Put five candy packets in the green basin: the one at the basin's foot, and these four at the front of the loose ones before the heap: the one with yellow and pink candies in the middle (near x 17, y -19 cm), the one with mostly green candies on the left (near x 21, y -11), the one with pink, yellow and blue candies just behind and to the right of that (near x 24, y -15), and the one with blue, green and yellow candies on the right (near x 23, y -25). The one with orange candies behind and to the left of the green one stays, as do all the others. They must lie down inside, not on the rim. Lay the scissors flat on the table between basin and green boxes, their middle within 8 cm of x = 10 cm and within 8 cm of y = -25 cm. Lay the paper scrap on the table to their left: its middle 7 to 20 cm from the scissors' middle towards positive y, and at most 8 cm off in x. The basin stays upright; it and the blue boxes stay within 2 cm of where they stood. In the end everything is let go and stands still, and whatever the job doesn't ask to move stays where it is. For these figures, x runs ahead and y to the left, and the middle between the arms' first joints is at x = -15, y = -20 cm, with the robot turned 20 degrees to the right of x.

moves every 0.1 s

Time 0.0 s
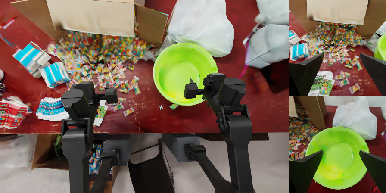C582 R562640290493567574600501508086 L450637284495562578600501506087

R511507497496502500500 L506512495495505503500
R523513494492504500500 L511524490490511506500
R539522489486508501500 L518540483482519510500
R548527486483510502500 L523550479478524512500
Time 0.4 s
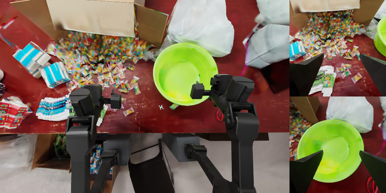C582 R573646286498577564600503499086 L455648279502574567599509487086

R554532483482511504492 L526557476476527513485
R555532482482512504492 L526559475475529513485
R555533482482512504488 L525558474475530513483
R554534482482511505495 L524559474475530512493
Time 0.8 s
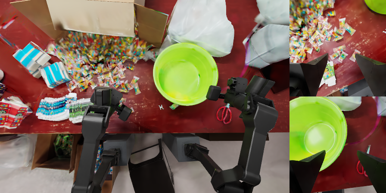C582 R595659279502590543598506482068 L465671268508593535582513445059

R554537483482511505484 L522558475477530511485
R552538484483511505500 L521557475478529511495
R549540484483511504484 L517551480483525509500
R548543485483511504500 L513546484486521507500
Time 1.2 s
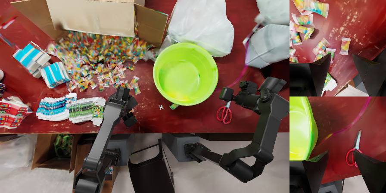C582 R615675272500598520594507465049 L473693259503600505554502416050

R545546486484510503490 L507535491492513504500
R542547486486509502500 L503527495496507502500
R534544489489508501500 L501514499
R527539492492507501500 L500505499
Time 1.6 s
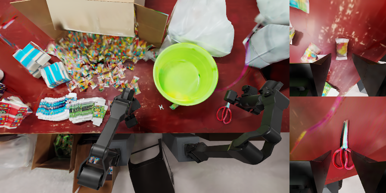C582 R630693266498600502589503454044 L474702256501600499547498412049

R517531495495505500500
R509525497497503500500
R503514499
R501505499
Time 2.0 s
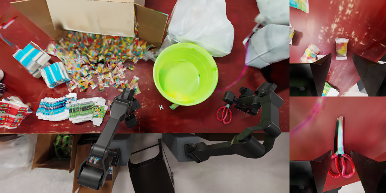C582 R633701265497600498587501451044 L474702256501600499547498412049

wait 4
L500502500
L501503500
L501504500
L502504500
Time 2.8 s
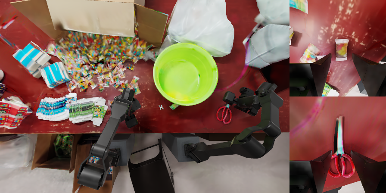C582 R633701265497600498587501451044 L474703256501600499546499411049

L502505500501501500500
L501505500
L501504500
L501503500
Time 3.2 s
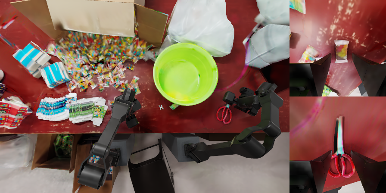C582 R633701265497600498587501451044 L475704256501600500545499411049

L501504500
L501505501
L500505501
L500505500
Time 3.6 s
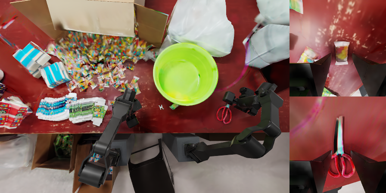C582 R633701265497600498587501451044 L475706257501600500545499411049

L500505499
L500504500
L500504500
L500503500
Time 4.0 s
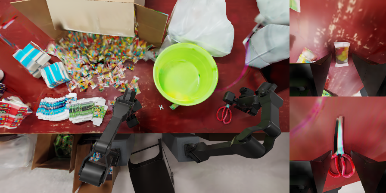C582 R633701265497600498587501451044 L475708257501600500545499411049

L500504500
L500504500
L500505500
L500500500
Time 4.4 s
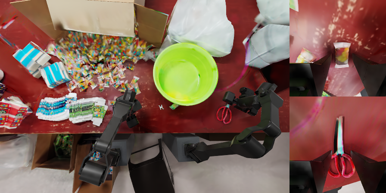C582 R633701265497600498587501451044 L475709256501600500545500411049

L500500500
L500500500
L500499500
hold
L500499500
L500498500
L500498501501500500460
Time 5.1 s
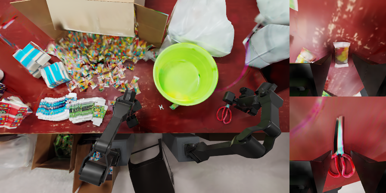C582 R633701265497600498587501451044 L475708256501600500545499411042

L500499501501500500460
L501500500500500500466
L500500500500500500472
L500500500500500500472
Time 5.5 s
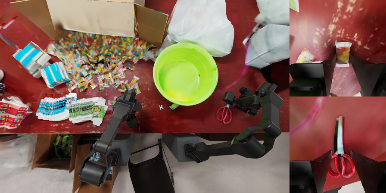C582 R633701265497600498587501451044 L475708256501600500545500411029

L500500501500500500472
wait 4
L501485500
L502471501500500499490
L516457510504498495490
L528451517507496491490
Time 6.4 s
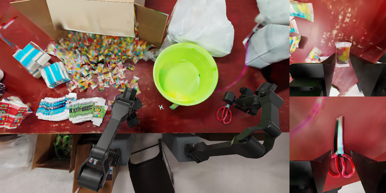C582 R633701265497600498587501451044 L479696259504600503547501412029

L539448525510495488490
L542451527510495487490
L545453529511494487490
L546455529510494487490
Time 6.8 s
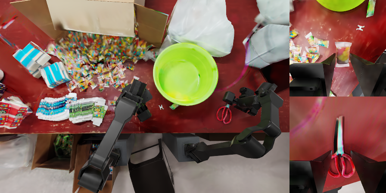C582 R633701265497600498587501451044 L494679269518597517553505415029

L549459531510494486490
L551462532510494486490
L554471535509494486490
L556479536507494486490
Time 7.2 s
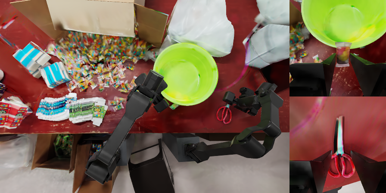C582 R633701265497600498587501451044 L517664284535587533562505422029

L557495538506494488490
L557507537505494490490
L553523536504495492490
L549533534504495494490
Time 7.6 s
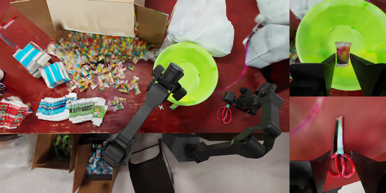C582 R633701265497600498587501451044 L537668297543580541568501426029

L545540532504495495490
L542544531503495495490
L540545529503496495490
L538545529503496495490
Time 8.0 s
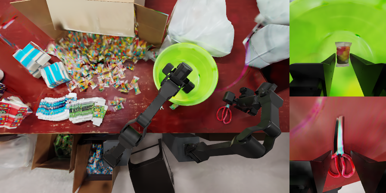C582 R633701265497600498587501451044 L556688311546575548573500431029

L531539525503496496490
L526534521503497496490
L518524516502498498490
L512518513
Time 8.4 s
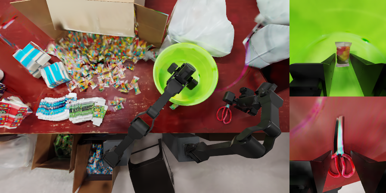C582 R633701265497600498587501451044 L566701318547572552575499434029

L505508507500500499516
L502504502500500499516
L500501500500500500516
hold
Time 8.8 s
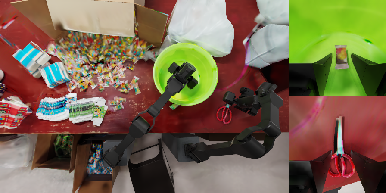C582 R633701265497600498587501451044 L567703319547571552575499434045

hold
hold
hold
L493489492
L486480485
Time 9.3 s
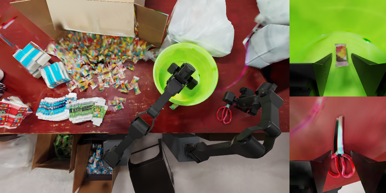C582 R633701265497600498587501451044 L566702318547572552575499434045

L473466478500499505500
L464457476500499508500
L454454475498498509500
L450455476497498508500
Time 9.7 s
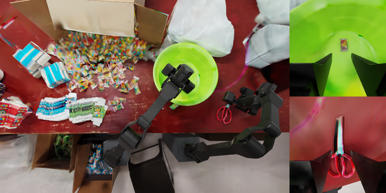C582 R633701265497600498587501451044 L553685309541575552576504435045

L445462476494496506505
L442466477492495504505
L438474477490493503509
L435481476488492502505
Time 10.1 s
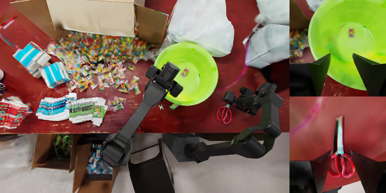C582 R633701265497600498587501451044 L527669299531584545581502441054

L433494476487491502508
L432502477487490503500
L433515477486489505508
L435523477484489506505
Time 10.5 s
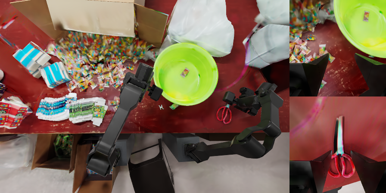C582 R633701265497600498587501451044 L499670290521592533589496454063

L437532479484489506506
L440537479484489507500
L442541481484489508500
L445543481484489508500
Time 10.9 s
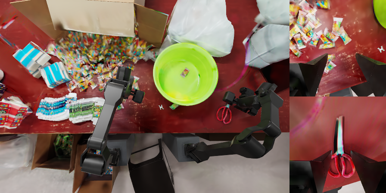C582 R633701265497600498587501451044 L476684281508599514595496469067

L453542484486490506500
L460539486489492505500
L474532491493495504500
L485528494496497502500
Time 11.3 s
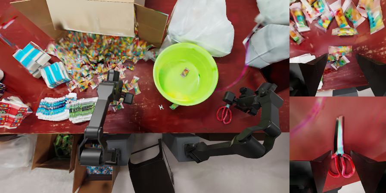C582 R633701265497600498587501451044 L462698276501600501598499479067

L495515497
L498506498
hold
hold
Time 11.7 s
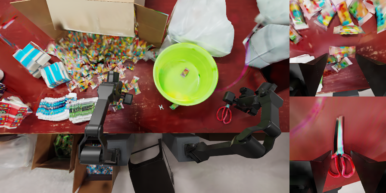C582 R633701265497600498587501451044 L461701276500600500598500480067

hold
L502508499
L505515499
L503516499
L501514500
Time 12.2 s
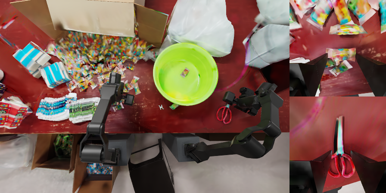C582 R633701265497600498587501451044 L462705276500600500598500479067

L500510500
L500508500
L499504500500499501460
L499502499499499501460
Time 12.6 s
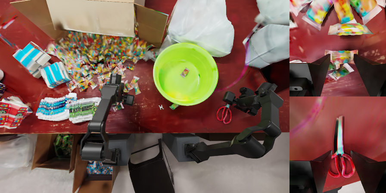C582 R633701265497600498587501451044 L462708276500600500598500480047

L500500500500500500460
L500500500500500500460
L500500500500500500460
L500500500500500500460
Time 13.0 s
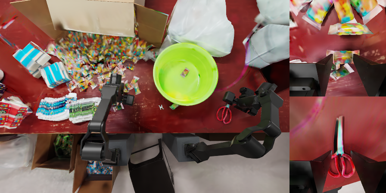C582 R633701265497600498587501451044 L462708276500600500598500480040

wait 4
L501486501
L502472501
L516458506503503498490
L530451511505507497490
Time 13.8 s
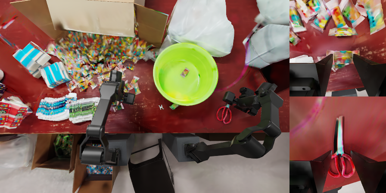C582 R633701265497600498587501451044 L466696277501600502597499477040

L542449516508509496490
L546451516509510496490
L549454518511509496490
L550454519512509495490
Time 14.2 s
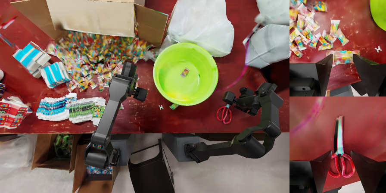C582 R633701265497600498587501451044 L485677285508599515593498464040

L553459519512509495490
L555461519512509496490
L559470521512509496490
L561476522513509497490
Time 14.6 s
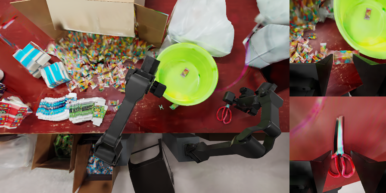C582 R633701265497600498587501451044 L508664293517594530588500452040

L562489524513509499490
L563498525513508500490
L561512526513507501490
L558522526513507502490
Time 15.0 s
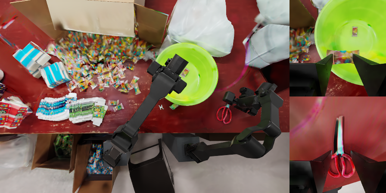C582 R633701265497600498587501451044 L529664302520588542582508444040

L551536524510505502490
L545544521508504502490
L534554515505503501490
L526558511503503500490
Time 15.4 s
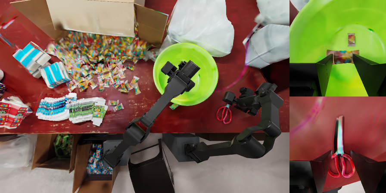C582 R633701265497600498587501451044 L549685311521583551578517440040

L517553508
L511546507499501500490
L506533507
L505523507
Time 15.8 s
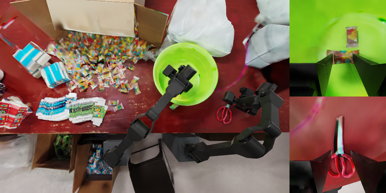C582 R633701265497600498587501451044 L553702313522583551577517439040

L503511505500500499516
L501503502500501499516
L500501500499501500516
hold
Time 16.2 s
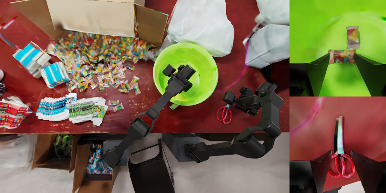C582 R633701265497600498587501451044 L553704315523583550577516438057

hold
hold
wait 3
L497487493
L493475485
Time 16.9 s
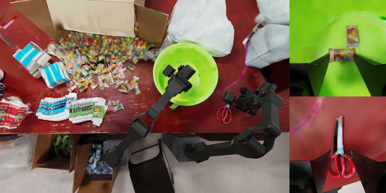C582 R633701265497600498587501451044 L552703314522584550577516438057

L486458478500497502500
L481446476501494503500
L469444475498490501500
L461448475495488499500
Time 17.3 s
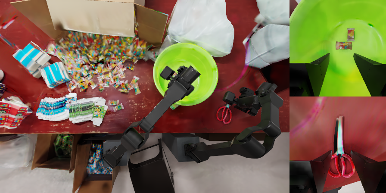C582 R633701265497600498587501451044 L546683305517584551580518443057

L449459474491485497500
L444468472489484495500
L439480472488482494505
L437488471487481494505
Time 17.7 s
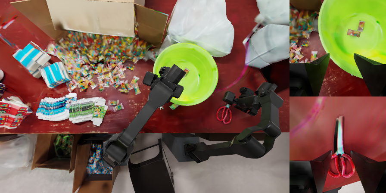C582 R633701265497600498587501451044 L521668293511591541593505464060

L436500470487480495506
L436509470486479496500
L437519471486479498505
L439525471486480498500
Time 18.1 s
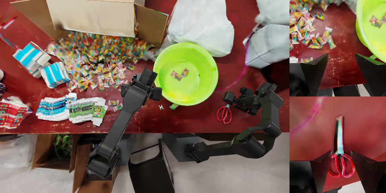C582 R633701265497600498587501451044 L495671281505596526600496493065

L442531472487480499500
L443535473487479499500
L446539474488478499500
L446540475489478500500
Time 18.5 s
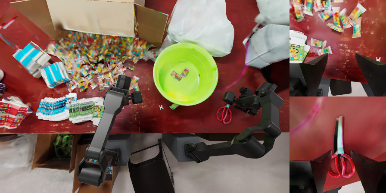C582 R633701265497600498587501451044 L472685270501600510597497523066

L455538479491481500500
L463536482493483500500
L477531488496488500500
L486526492497493500500
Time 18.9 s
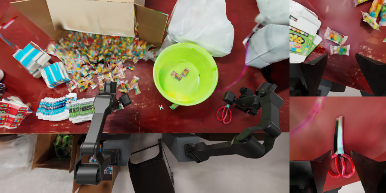C582 R633701265497600498587501451044 L459698264500600501590500543066

L495514497
L498505498
hold
hold
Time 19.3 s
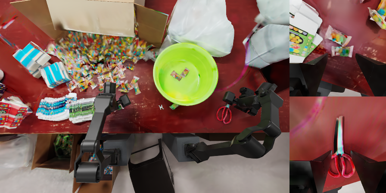C582 R633701265497600498587501451044 L459701263500600500590500544066

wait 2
L502508500500502500500
L505515498500503500500
L504517498
L502514499
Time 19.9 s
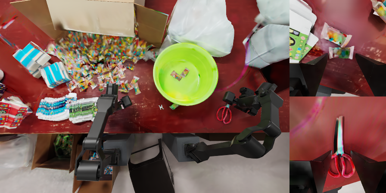C582 R633701265497600498587501451044 L460706263500600501591500542066

L500510500
L500508500
L500504500500500500460
L500502500500500500460
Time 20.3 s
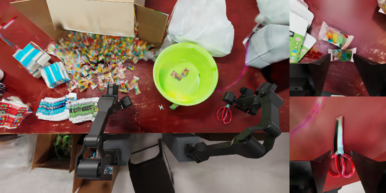C582 R633701265497600498587501451044 L460708263500600501591500542052

L500500500500500500460
L500500500500500500460
L500500500500500500460
L500500500500500500460
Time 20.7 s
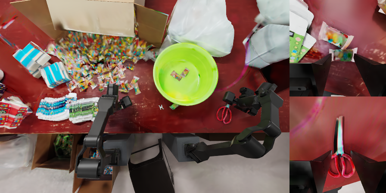C582 R633701265497600498587501451044 L460708263500600501591500542047

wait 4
L501486500500501500490
L503472501500502500490
L520458510505510499490
L535453516508518499490
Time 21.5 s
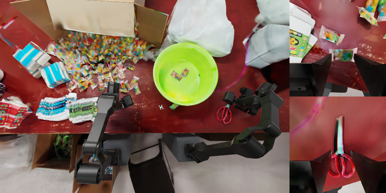C582 R633701265497600498587501451044 L465697265500600504594498534047

L548453521511523499490
L552456522512524498490
L555459523513523498490
L555460524514522498490
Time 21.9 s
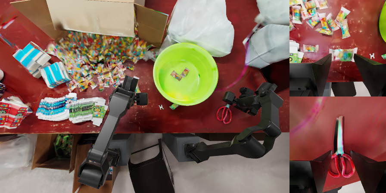C582 R633701265497600498587501451044 L485680274507598519600492501047

L557464524514521499490
L558466524514521499490
L561471524514521499490
L563475525514520499490
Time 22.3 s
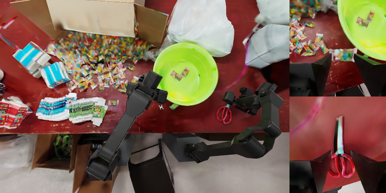C582 R633701265497600498587501451044 L509668284517593534595493471047

L565485526512519499490
L566493526510519498490
L564508525507517496490
L561520525505516495490
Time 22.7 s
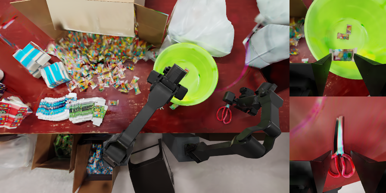C582 R633701265497600498587501451044 L532667293528587540586496450047

L556534523502514494490
L551542520500512494490
L544550517498509494490
L538553514497508494490
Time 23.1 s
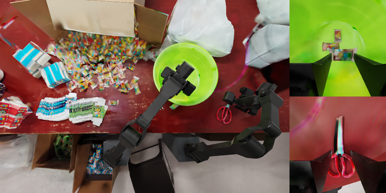C582 R633701265497600498587501451044 L552684301541585534576489436047

L530548510497506495490
L524542508498504496490
L517529507499502498490
L512521505
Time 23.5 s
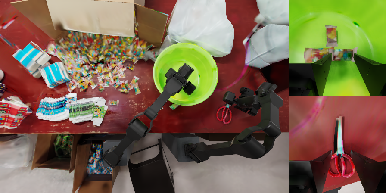C582 R633701265497600498587501451044 L562703305547584528572483432047

L506510503500500499516
L502503501500500499516
L501500500500500500515
hold
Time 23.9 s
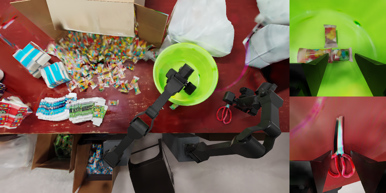C582 R633701265497600498587501451044 L563704305548583528571482432062

hold
hold
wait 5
L494489496
L487477493
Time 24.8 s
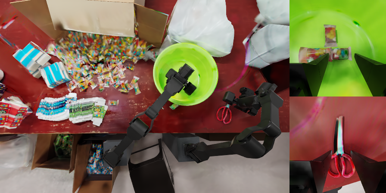C582 R633701265497600498587501451044 L562702304547583528572482432061

L480459492503498501500
L474447494506496502500
L466445491506493503500
L460448487506492504500
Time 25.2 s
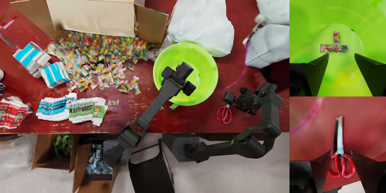C582 R633701265497600498587501451044 L553684302544582536575488435061

L450459482504488503500
L444467479502486502500
L439478477501484499493
L438483477502484497493
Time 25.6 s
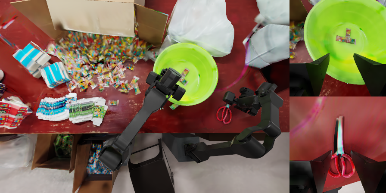C582 R633701265497600498587501451044 L528668293534581548587493451054

L436496478502482496500
L437505478502481495500
L440524481501480497494
L445536485501480498494
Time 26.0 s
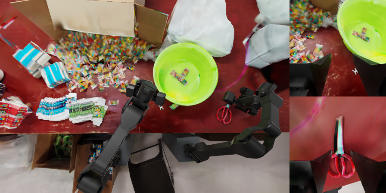C582 R633701265497600498587501451044 L507670286525578557595489472050

L454549491499480502500
L462555495498481504500
L473552501498484506500
L481549505498486506500
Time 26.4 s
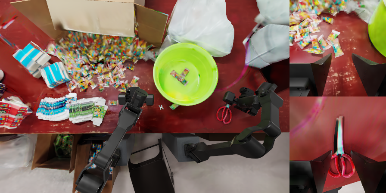C582 R633701265497600498587501451044 L490693284504580560600495500048

L489536509499491504500
L494527510499495502500
L498513506
L499505501
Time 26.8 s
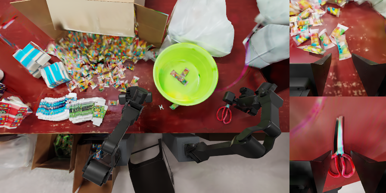C582 R633701265497600498587501451044 L488702287497581558600498507048

hold
hold
L502505506501499501500
L504511512501498501500
L504512512
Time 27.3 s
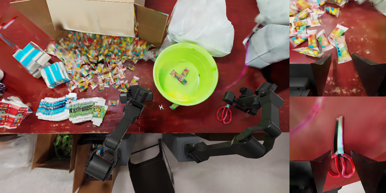C582 R633701265497600498587501451044 L488704289496581559600500508048

L501510509
L500507506
L500506505
L500502503500500500460
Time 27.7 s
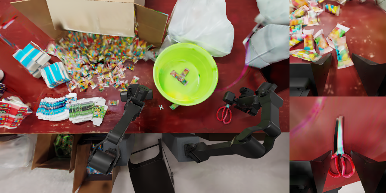C582 R633701265497600498587501451044 L488708292495581559600499509041

L500501501500500500460
L501500500500500500466
L501500500500500500473
L500500501500500500473
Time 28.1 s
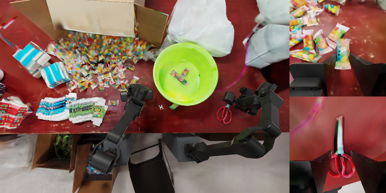C582 R633701265497600498587501451044 L488708292495581559600499509028

L500500500500500500473
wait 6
L501489493
L501478485500501499490
L498460480502511496490
L496448479505520494490
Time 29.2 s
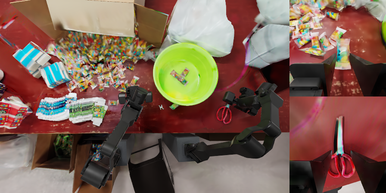C582 R633701265497600498587501451044 L488699287499580560600497505028

L509441491507524496490
L523439504509524498490
L535444515509522501490
L542450520508520503490
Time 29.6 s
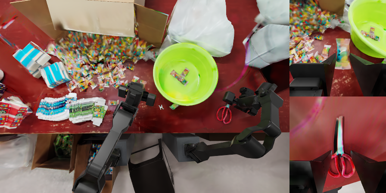C582 R633701265497600498587501451044 L498673289526572564594496467028

L550462525507519507490
L553471528507519509490
L556490531507519512490
L555503533506518514490
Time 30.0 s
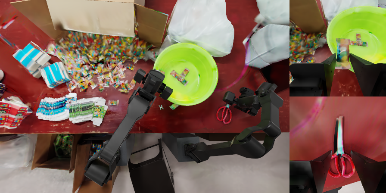C582 R633701265497600498587501451044 L517664299533570563584508446028

L552520533505516515490
L550529531505515515490
L546538529506514515490
L542542528506514515490
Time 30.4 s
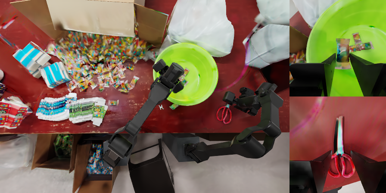C582 R633701265497600498587501451044 L537676312532573560566528431028

L537543527506513513490
L535543526506513512490
L528539523505510509490
L522534521504507507490
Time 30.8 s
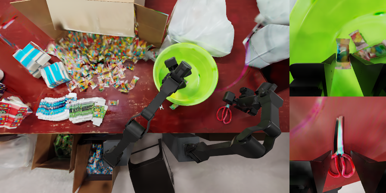C582 R633701265497600498587501451044 L551696322531574560545544423028

L514525516503504504490
L508517513502502502490
L504509507501501500516
L501502503500500500516
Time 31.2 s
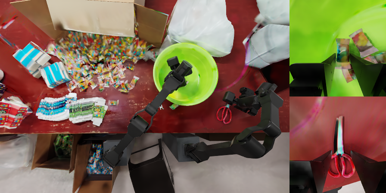C582 R633701265497600498587501451044 L554703327531573561542547422036

L500500500500500500515
hold
hold
hold
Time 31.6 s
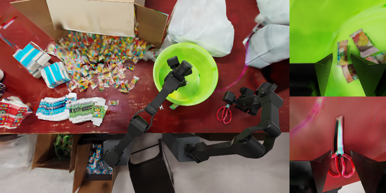C582 R633701265497600498587501451044 L554703327531573561542547422042

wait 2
L496491492
L492481484499499499500
L488463478496492491500
L486452475494486483500
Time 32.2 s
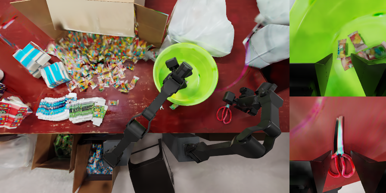C582 R633701265497600498587501451044 L552695321531573561546544423042

L484447468492482478500
L482449464492481478500
L479459455494484481500
L478467449496487484500
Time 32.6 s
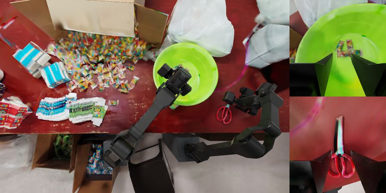C582 R633701265497600498587501451044 L544673304536569563576517437042

L477477444500491487507
L477481442502493488507
L479487440505496488507
L479491439507496487500
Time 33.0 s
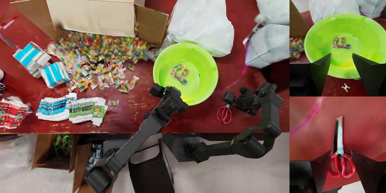C582 R633701265497600498587501451044 L535665281542559569583506445051

L482507440508498487505
L484519442508500487500
L494540454505504491500
L504553466503506495500
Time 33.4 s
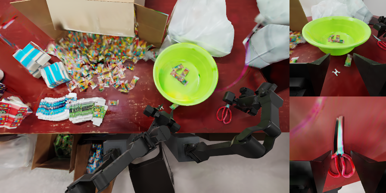C582 R633701265497600498587501451044 L531675260551545573582499443054

L515558485501507498500
L523558496499507500500
L522550507499505501500
L520543509499504502500
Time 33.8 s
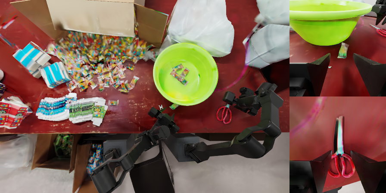C582 R633701265497600498587501451044 L539697259557546568577498437054

L516530511
L514521511500502500500
L508510507
L503503503
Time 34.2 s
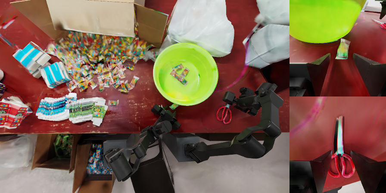C582 R633701265497600498587501451044 L543705262558547567576498435054

hold
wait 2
L501501501
L503501502500501501500
L503501503
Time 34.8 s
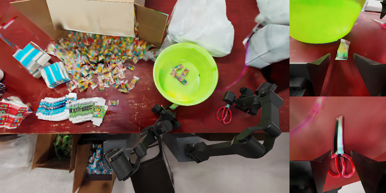C582 R633701265497600498587501451044 L544705263558547566576499435054

L503502503500502500500
L504502503
L504501503500502500500
L504501503
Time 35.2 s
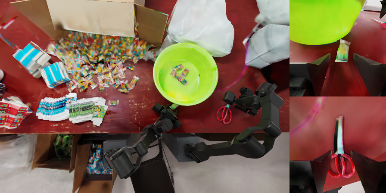C582 R633701265497600498587501451044 L545706264559547565574499433054

L503502503501502500500
L503502502
L503501503
L503501503
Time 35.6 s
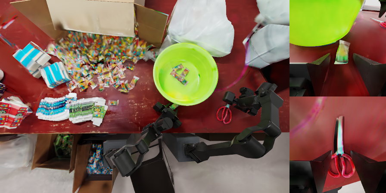C582 R633701265497600498587501451044 L547706265561547564573499431054

L502503503
L503502503
L503502503
L503502503
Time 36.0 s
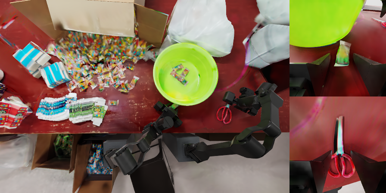C582 R633701265497600498587501451044 L547707266561547564573499432054

L503502503
L502503502
L501504501
L500506500
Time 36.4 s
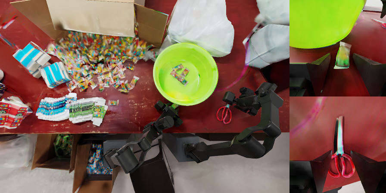C582 R633701265497600498587501451044 L548707267561546565573499432054

L499507500
L500500500
L500500500500500500500
L499502500
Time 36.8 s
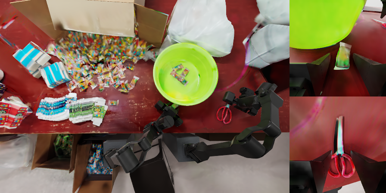C582 R633701265497600498587501451044 L549707267561545565573499432054

L499503499
L499503499
L499503499
L499502500
L499502499
hold
L499502499
L500502500500500500460
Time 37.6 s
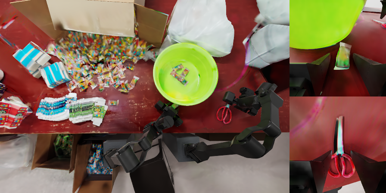C582 R633701265497600498587501451044 L549707267561545565573499432054

L500501500500500500460
L499499499500500500460
L502497498500501500472
L501498499500501500473
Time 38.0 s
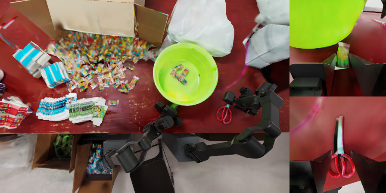C582 R633701265497600498587501451044 L548707267561545565573499432028

L500498500500500500473
L498497497
L496496495
L496495494
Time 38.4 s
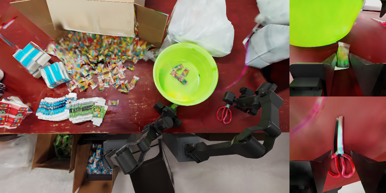C582 R633701265497600498587501451044 L547707265561546564573500431028

L496494495
L496493495
L497493496
L497493497
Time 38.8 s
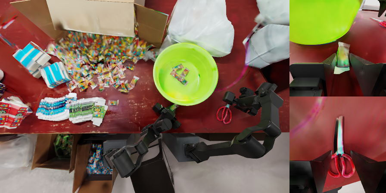C582 R633701265497600498587501451044 L545706263561547564573500431028

L497494497
L499495499
L500495499
L499494498
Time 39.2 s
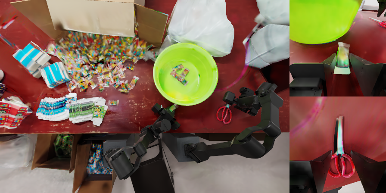C582 R633701265497600498587501451044 L544705262561547564573500431028

L499494498
L499494498
L498494498
L498494498
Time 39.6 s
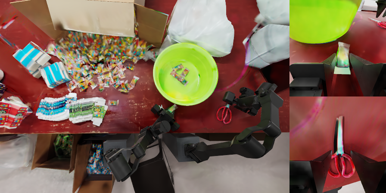C582 R633701265497600498587501451044 L543705261561547564573500431028

L498494498
L499494498
L499495498
L499495498
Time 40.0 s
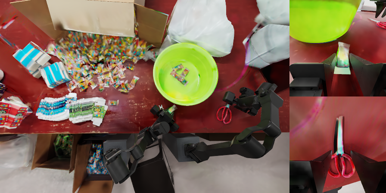C582 R633701265497600498587501451044 L542704260561547564573500431028

L499495498
L500495499
L501496500
L501496501
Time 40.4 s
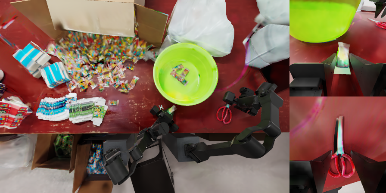C582 R633701265497600498587501451044 L541703259561547564573500431028

L501496502
L501497501
L502496501
L501497501
L501498501
hold
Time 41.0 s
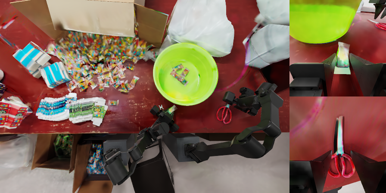C582 R633701265497600498587501451044 L541703259561546565573500431028

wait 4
L505490492498503499490
L510479484496506498490
L516464476493510497490
L519456470492512497490
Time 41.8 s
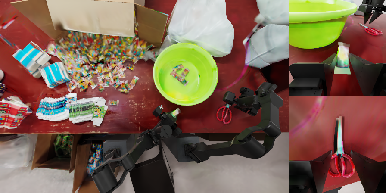C582 R633701265497600498587501451044 L545695254566547558568495427028

L522445475491511496490
L523441480491510496490
L522441502491506497490
L523445518491503499490
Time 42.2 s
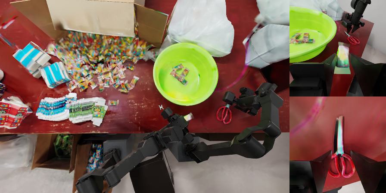C582 R633701265497600498587501451044 L556669249576550541557480420028

L521460541490497501490
L520475553490493503490
L517497561489491503490
L515510561488491503490
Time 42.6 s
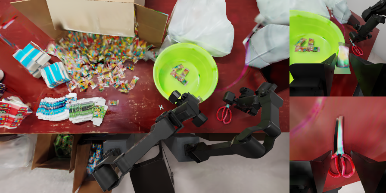C582 R633701265497600498587501451044 L563661267571557541564473428028

L514526558486491502490
L513532556486490502490
L513540551486490500490
L512544547486489499490
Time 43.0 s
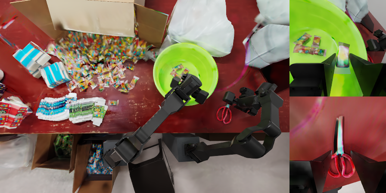C582 R633701265497600498587501451044 L568674289564567538574462444028

L511548541487488498490
L511549536488488498490
L510544529491490499490
L511537523493492499490
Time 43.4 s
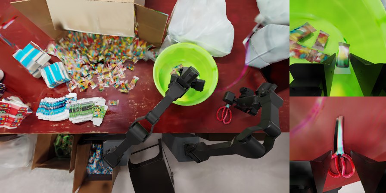C582 R633701265497600498587501451044 L572695305559572537581452465028

L510527515496495499490
L509519510498497500490
L505510505499499500516
L502503502500500500516
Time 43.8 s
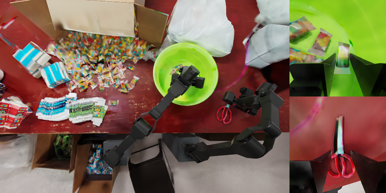C582 R633701265497600498587501451044 L575702308557573537582451470036

L500501500500500500515
hold
hold
hold
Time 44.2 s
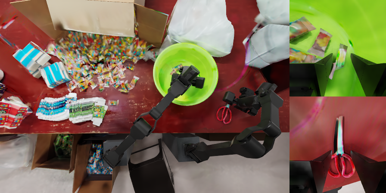C582 R633701265497600498587501451044 L575702308557573537582451470042

hold
R500505504501499499500 L492490494501501500500
R501510508501498499500 L484479489
R500512506 L478462482507508505500
R500512502 L476450477513515510500
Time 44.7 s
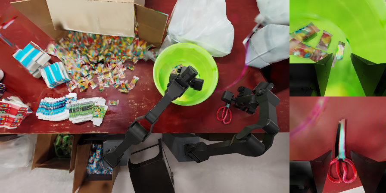C582 R633704267498600499588501453044 L570694305557573537582453466042

R501508500 L470448470516518514500
R501506500 L465452466516518514500
R500504500 L459463461514515513500
R500505500 L455470459512512511500
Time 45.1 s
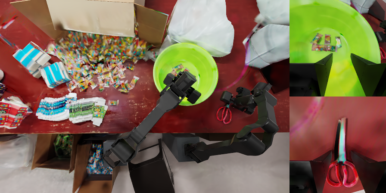C582 R633707267498600499588501452044 L554672289554575539574481435042

R500503500 L451478457510509509500
R500503500 L449481456510509508500
R500502500 L447491456510510506500
R500503500 L447497457510510504500
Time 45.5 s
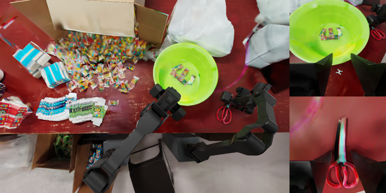C582 R633708267499600499588501452044 L534665272552574542566497425042

L454523464507512503500
L464543469505514502500
L479560482501514501500
L491565492499513501500
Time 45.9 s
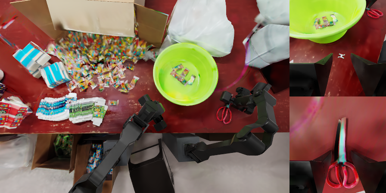C582 R633708267499600499588501453044 L521680262557573537552503415042

L500560499498511500500
L504554502498509500500
L508538504498505500500
L510528504499503500500
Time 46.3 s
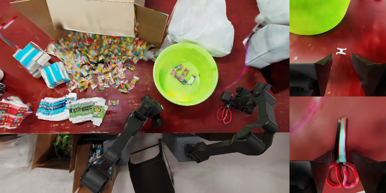C582 R633708267499600499588501453044 L522701262561574527542499409042

L506513502
L502505501
hold
hold
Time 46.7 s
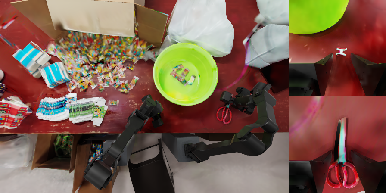C582 R633708267499600499588501453044 L524705262561574527541499409042

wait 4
L501500500
L502502501
L504501502
L505502502500501500500
L505502501
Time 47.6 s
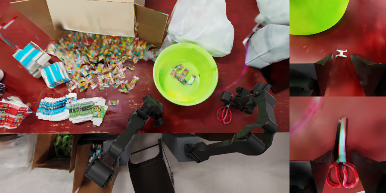C582 R633708267499600499588501453044 L525705263561574526540499409042

L504502502
L504502502
L503501501500501500500
L503502501
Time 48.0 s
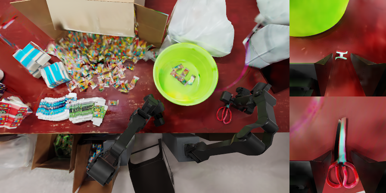C582 R633708267499600499588501453044 L526706263562574526540499408042

L503503502
L503504501
L503502501
L502502501
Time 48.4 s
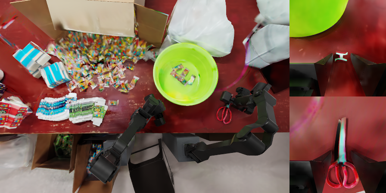C582 R633708267499600499588501453044 L527707264562574525539499408042

L502503501
L501504501
L499505500
L500500500
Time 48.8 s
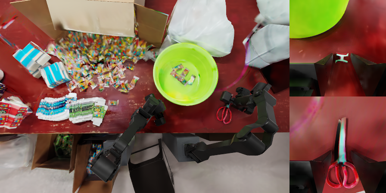C582 R633708267499600499588501453044 L528708264563574526539499408042

L500500500
hold
hold
R500500500
R500498500
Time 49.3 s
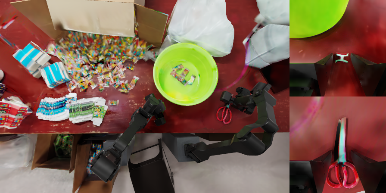C582 R633708267498600499588501453044 L528708264562574526539499408042

R500499500500500500460 L499501500500500500460
R500500500500500500460 L500501499500500500460
R500500500500500500469 L500501500500500500473
R500500500500500500476 L500501499500500500476
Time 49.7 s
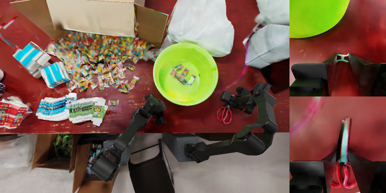C582 R633708267498600499588501453024 L528708265562574526539500408024

R500500500500500500476 L500501499500500500476
R500500500500500500476 L500501499500500500476
hold
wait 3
L491491495
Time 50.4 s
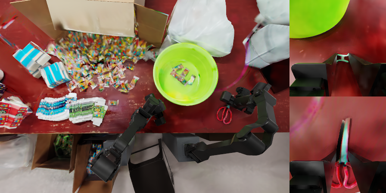C582 R633708267498600499588501453024 L528707264562574526539499408024

L482480492
L465469490499494500490
L455463488499488499490
R498485499 L442471485497480501490
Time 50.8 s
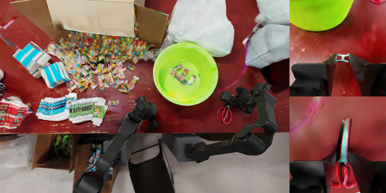C582 R633707267498600499588501453024 L513696260559574531549497413024

R496471499 L436480485496476503490
R481456496499498499490 L432490485496472503490
R466451494499495498490 L431495485497470503490
R453452492500494497490 L433506485498469503490
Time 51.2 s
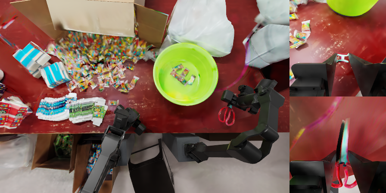C582 R624690266500600498590499457024 L486692253540579547579496439024

R447456491501495496490 L436513486499468504490
R443460492502495495490 L452524489497474503490
R441462492503494494490 L466531491495481503490
R439467492505493494490 L481529493496490501490
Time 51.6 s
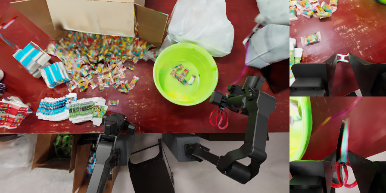C582 R601674263508600502593493464024 L469701249520583553594498467024

R436470493507493494490 L489523496498494501490
R433477494507491496490 L495514499
R432482495507489497490 L499508500
R431489496506487498490 L500503500501500500520
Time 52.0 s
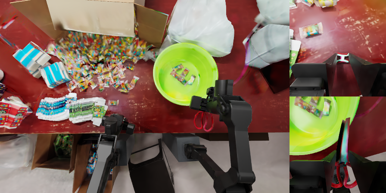C582 R578666262513599511596490475024 L467707248517583552596499471024

R430494496505486499490 L500501500501500500520
R430499496505487499490 L500500501500500500519
R429501496505487500490
R429507496504489500490 L497484502502499500500
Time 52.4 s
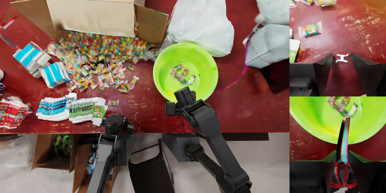C582 R546665260512597521599489495024 L467706248517583553596499471044

R430511496503491500490 L495468502503497500500
R432518498502494501490 L477454501509488501514
R434522499501497502490 L460449499514479502514
R438531502498501502490 L441457496517470505524
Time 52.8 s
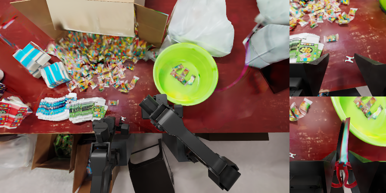C582 R519673259510597524599490502024 L455690248503575566600503491064

R441538503495503503490 L432466493519467508517
R451546508489505505490 L431474490518467509518
R458551511486507506490 L435476489518468510507
R470549512486507506490 L448481490515474508505
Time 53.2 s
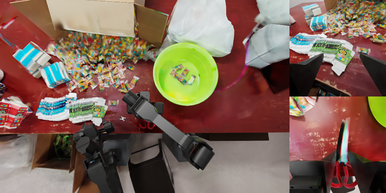C582 R501692262505599509600495495024 L429679245463555575592512537087

R480544511487507506490 L458485491513480507500
R490534508491505505490 L478492495507490504500
R494526505495503503490 L493497499502497501500
R497515502
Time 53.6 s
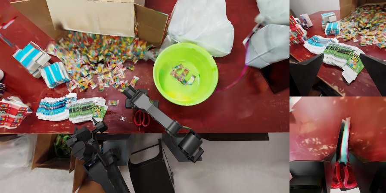C582 R497705265500600498599500489024 L421676244451547574586512550086

R499509501
R500503500500500500520
R500501500500500500520
R500500500500500500519
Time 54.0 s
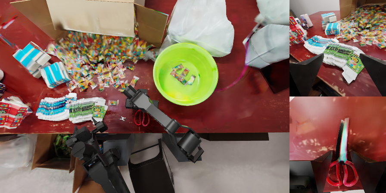C582 R497707265500600498599500489044 L421676244451546574586512550086

hold
hold
hold
hold
R500486499
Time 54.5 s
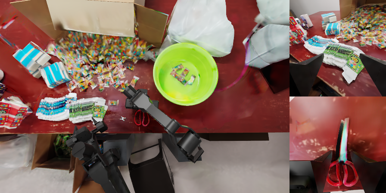C582 R497706265500600498599500489043 L421676244451546574586512550086

R499473498501501500500
R503455491504503500524
R508446483505505500524
R523450481503504501532
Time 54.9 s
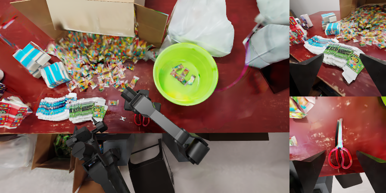C582 R498691262500600502599500485070 L421676244451546574586512550086

R535459483500501502515
R536472487499499502510
R530479488499499503500
R516489493
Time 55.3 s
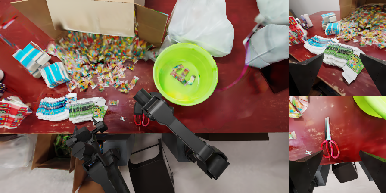C582 R511677256497600502599504484085 L421676244451546574586512550086

R505496498
hold
hold
hold
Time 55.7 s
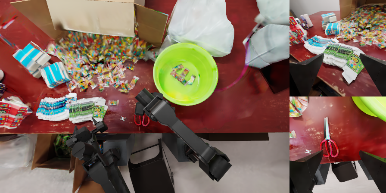C582 R512677256496600502599504485085 L421676244451546574586512550086

hold
hold
hold
hold
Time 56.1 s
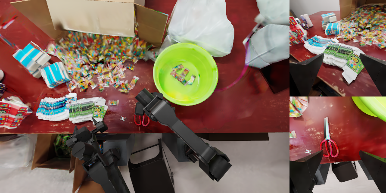C582 R512677256496600502599504485085 L421676244451546574586512550086

hold
hold
hold
hold
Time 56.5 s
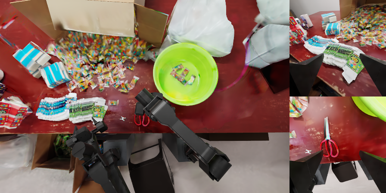C582 R512677256496600502599504485085 L421676244451546574586512550086

hold
hold
hold
hold
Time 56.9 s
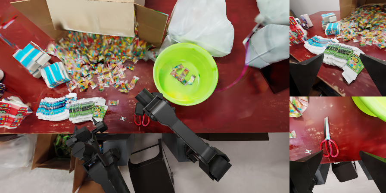C582 R512677256496600502599504485085 L421676244451546574586512550086

done
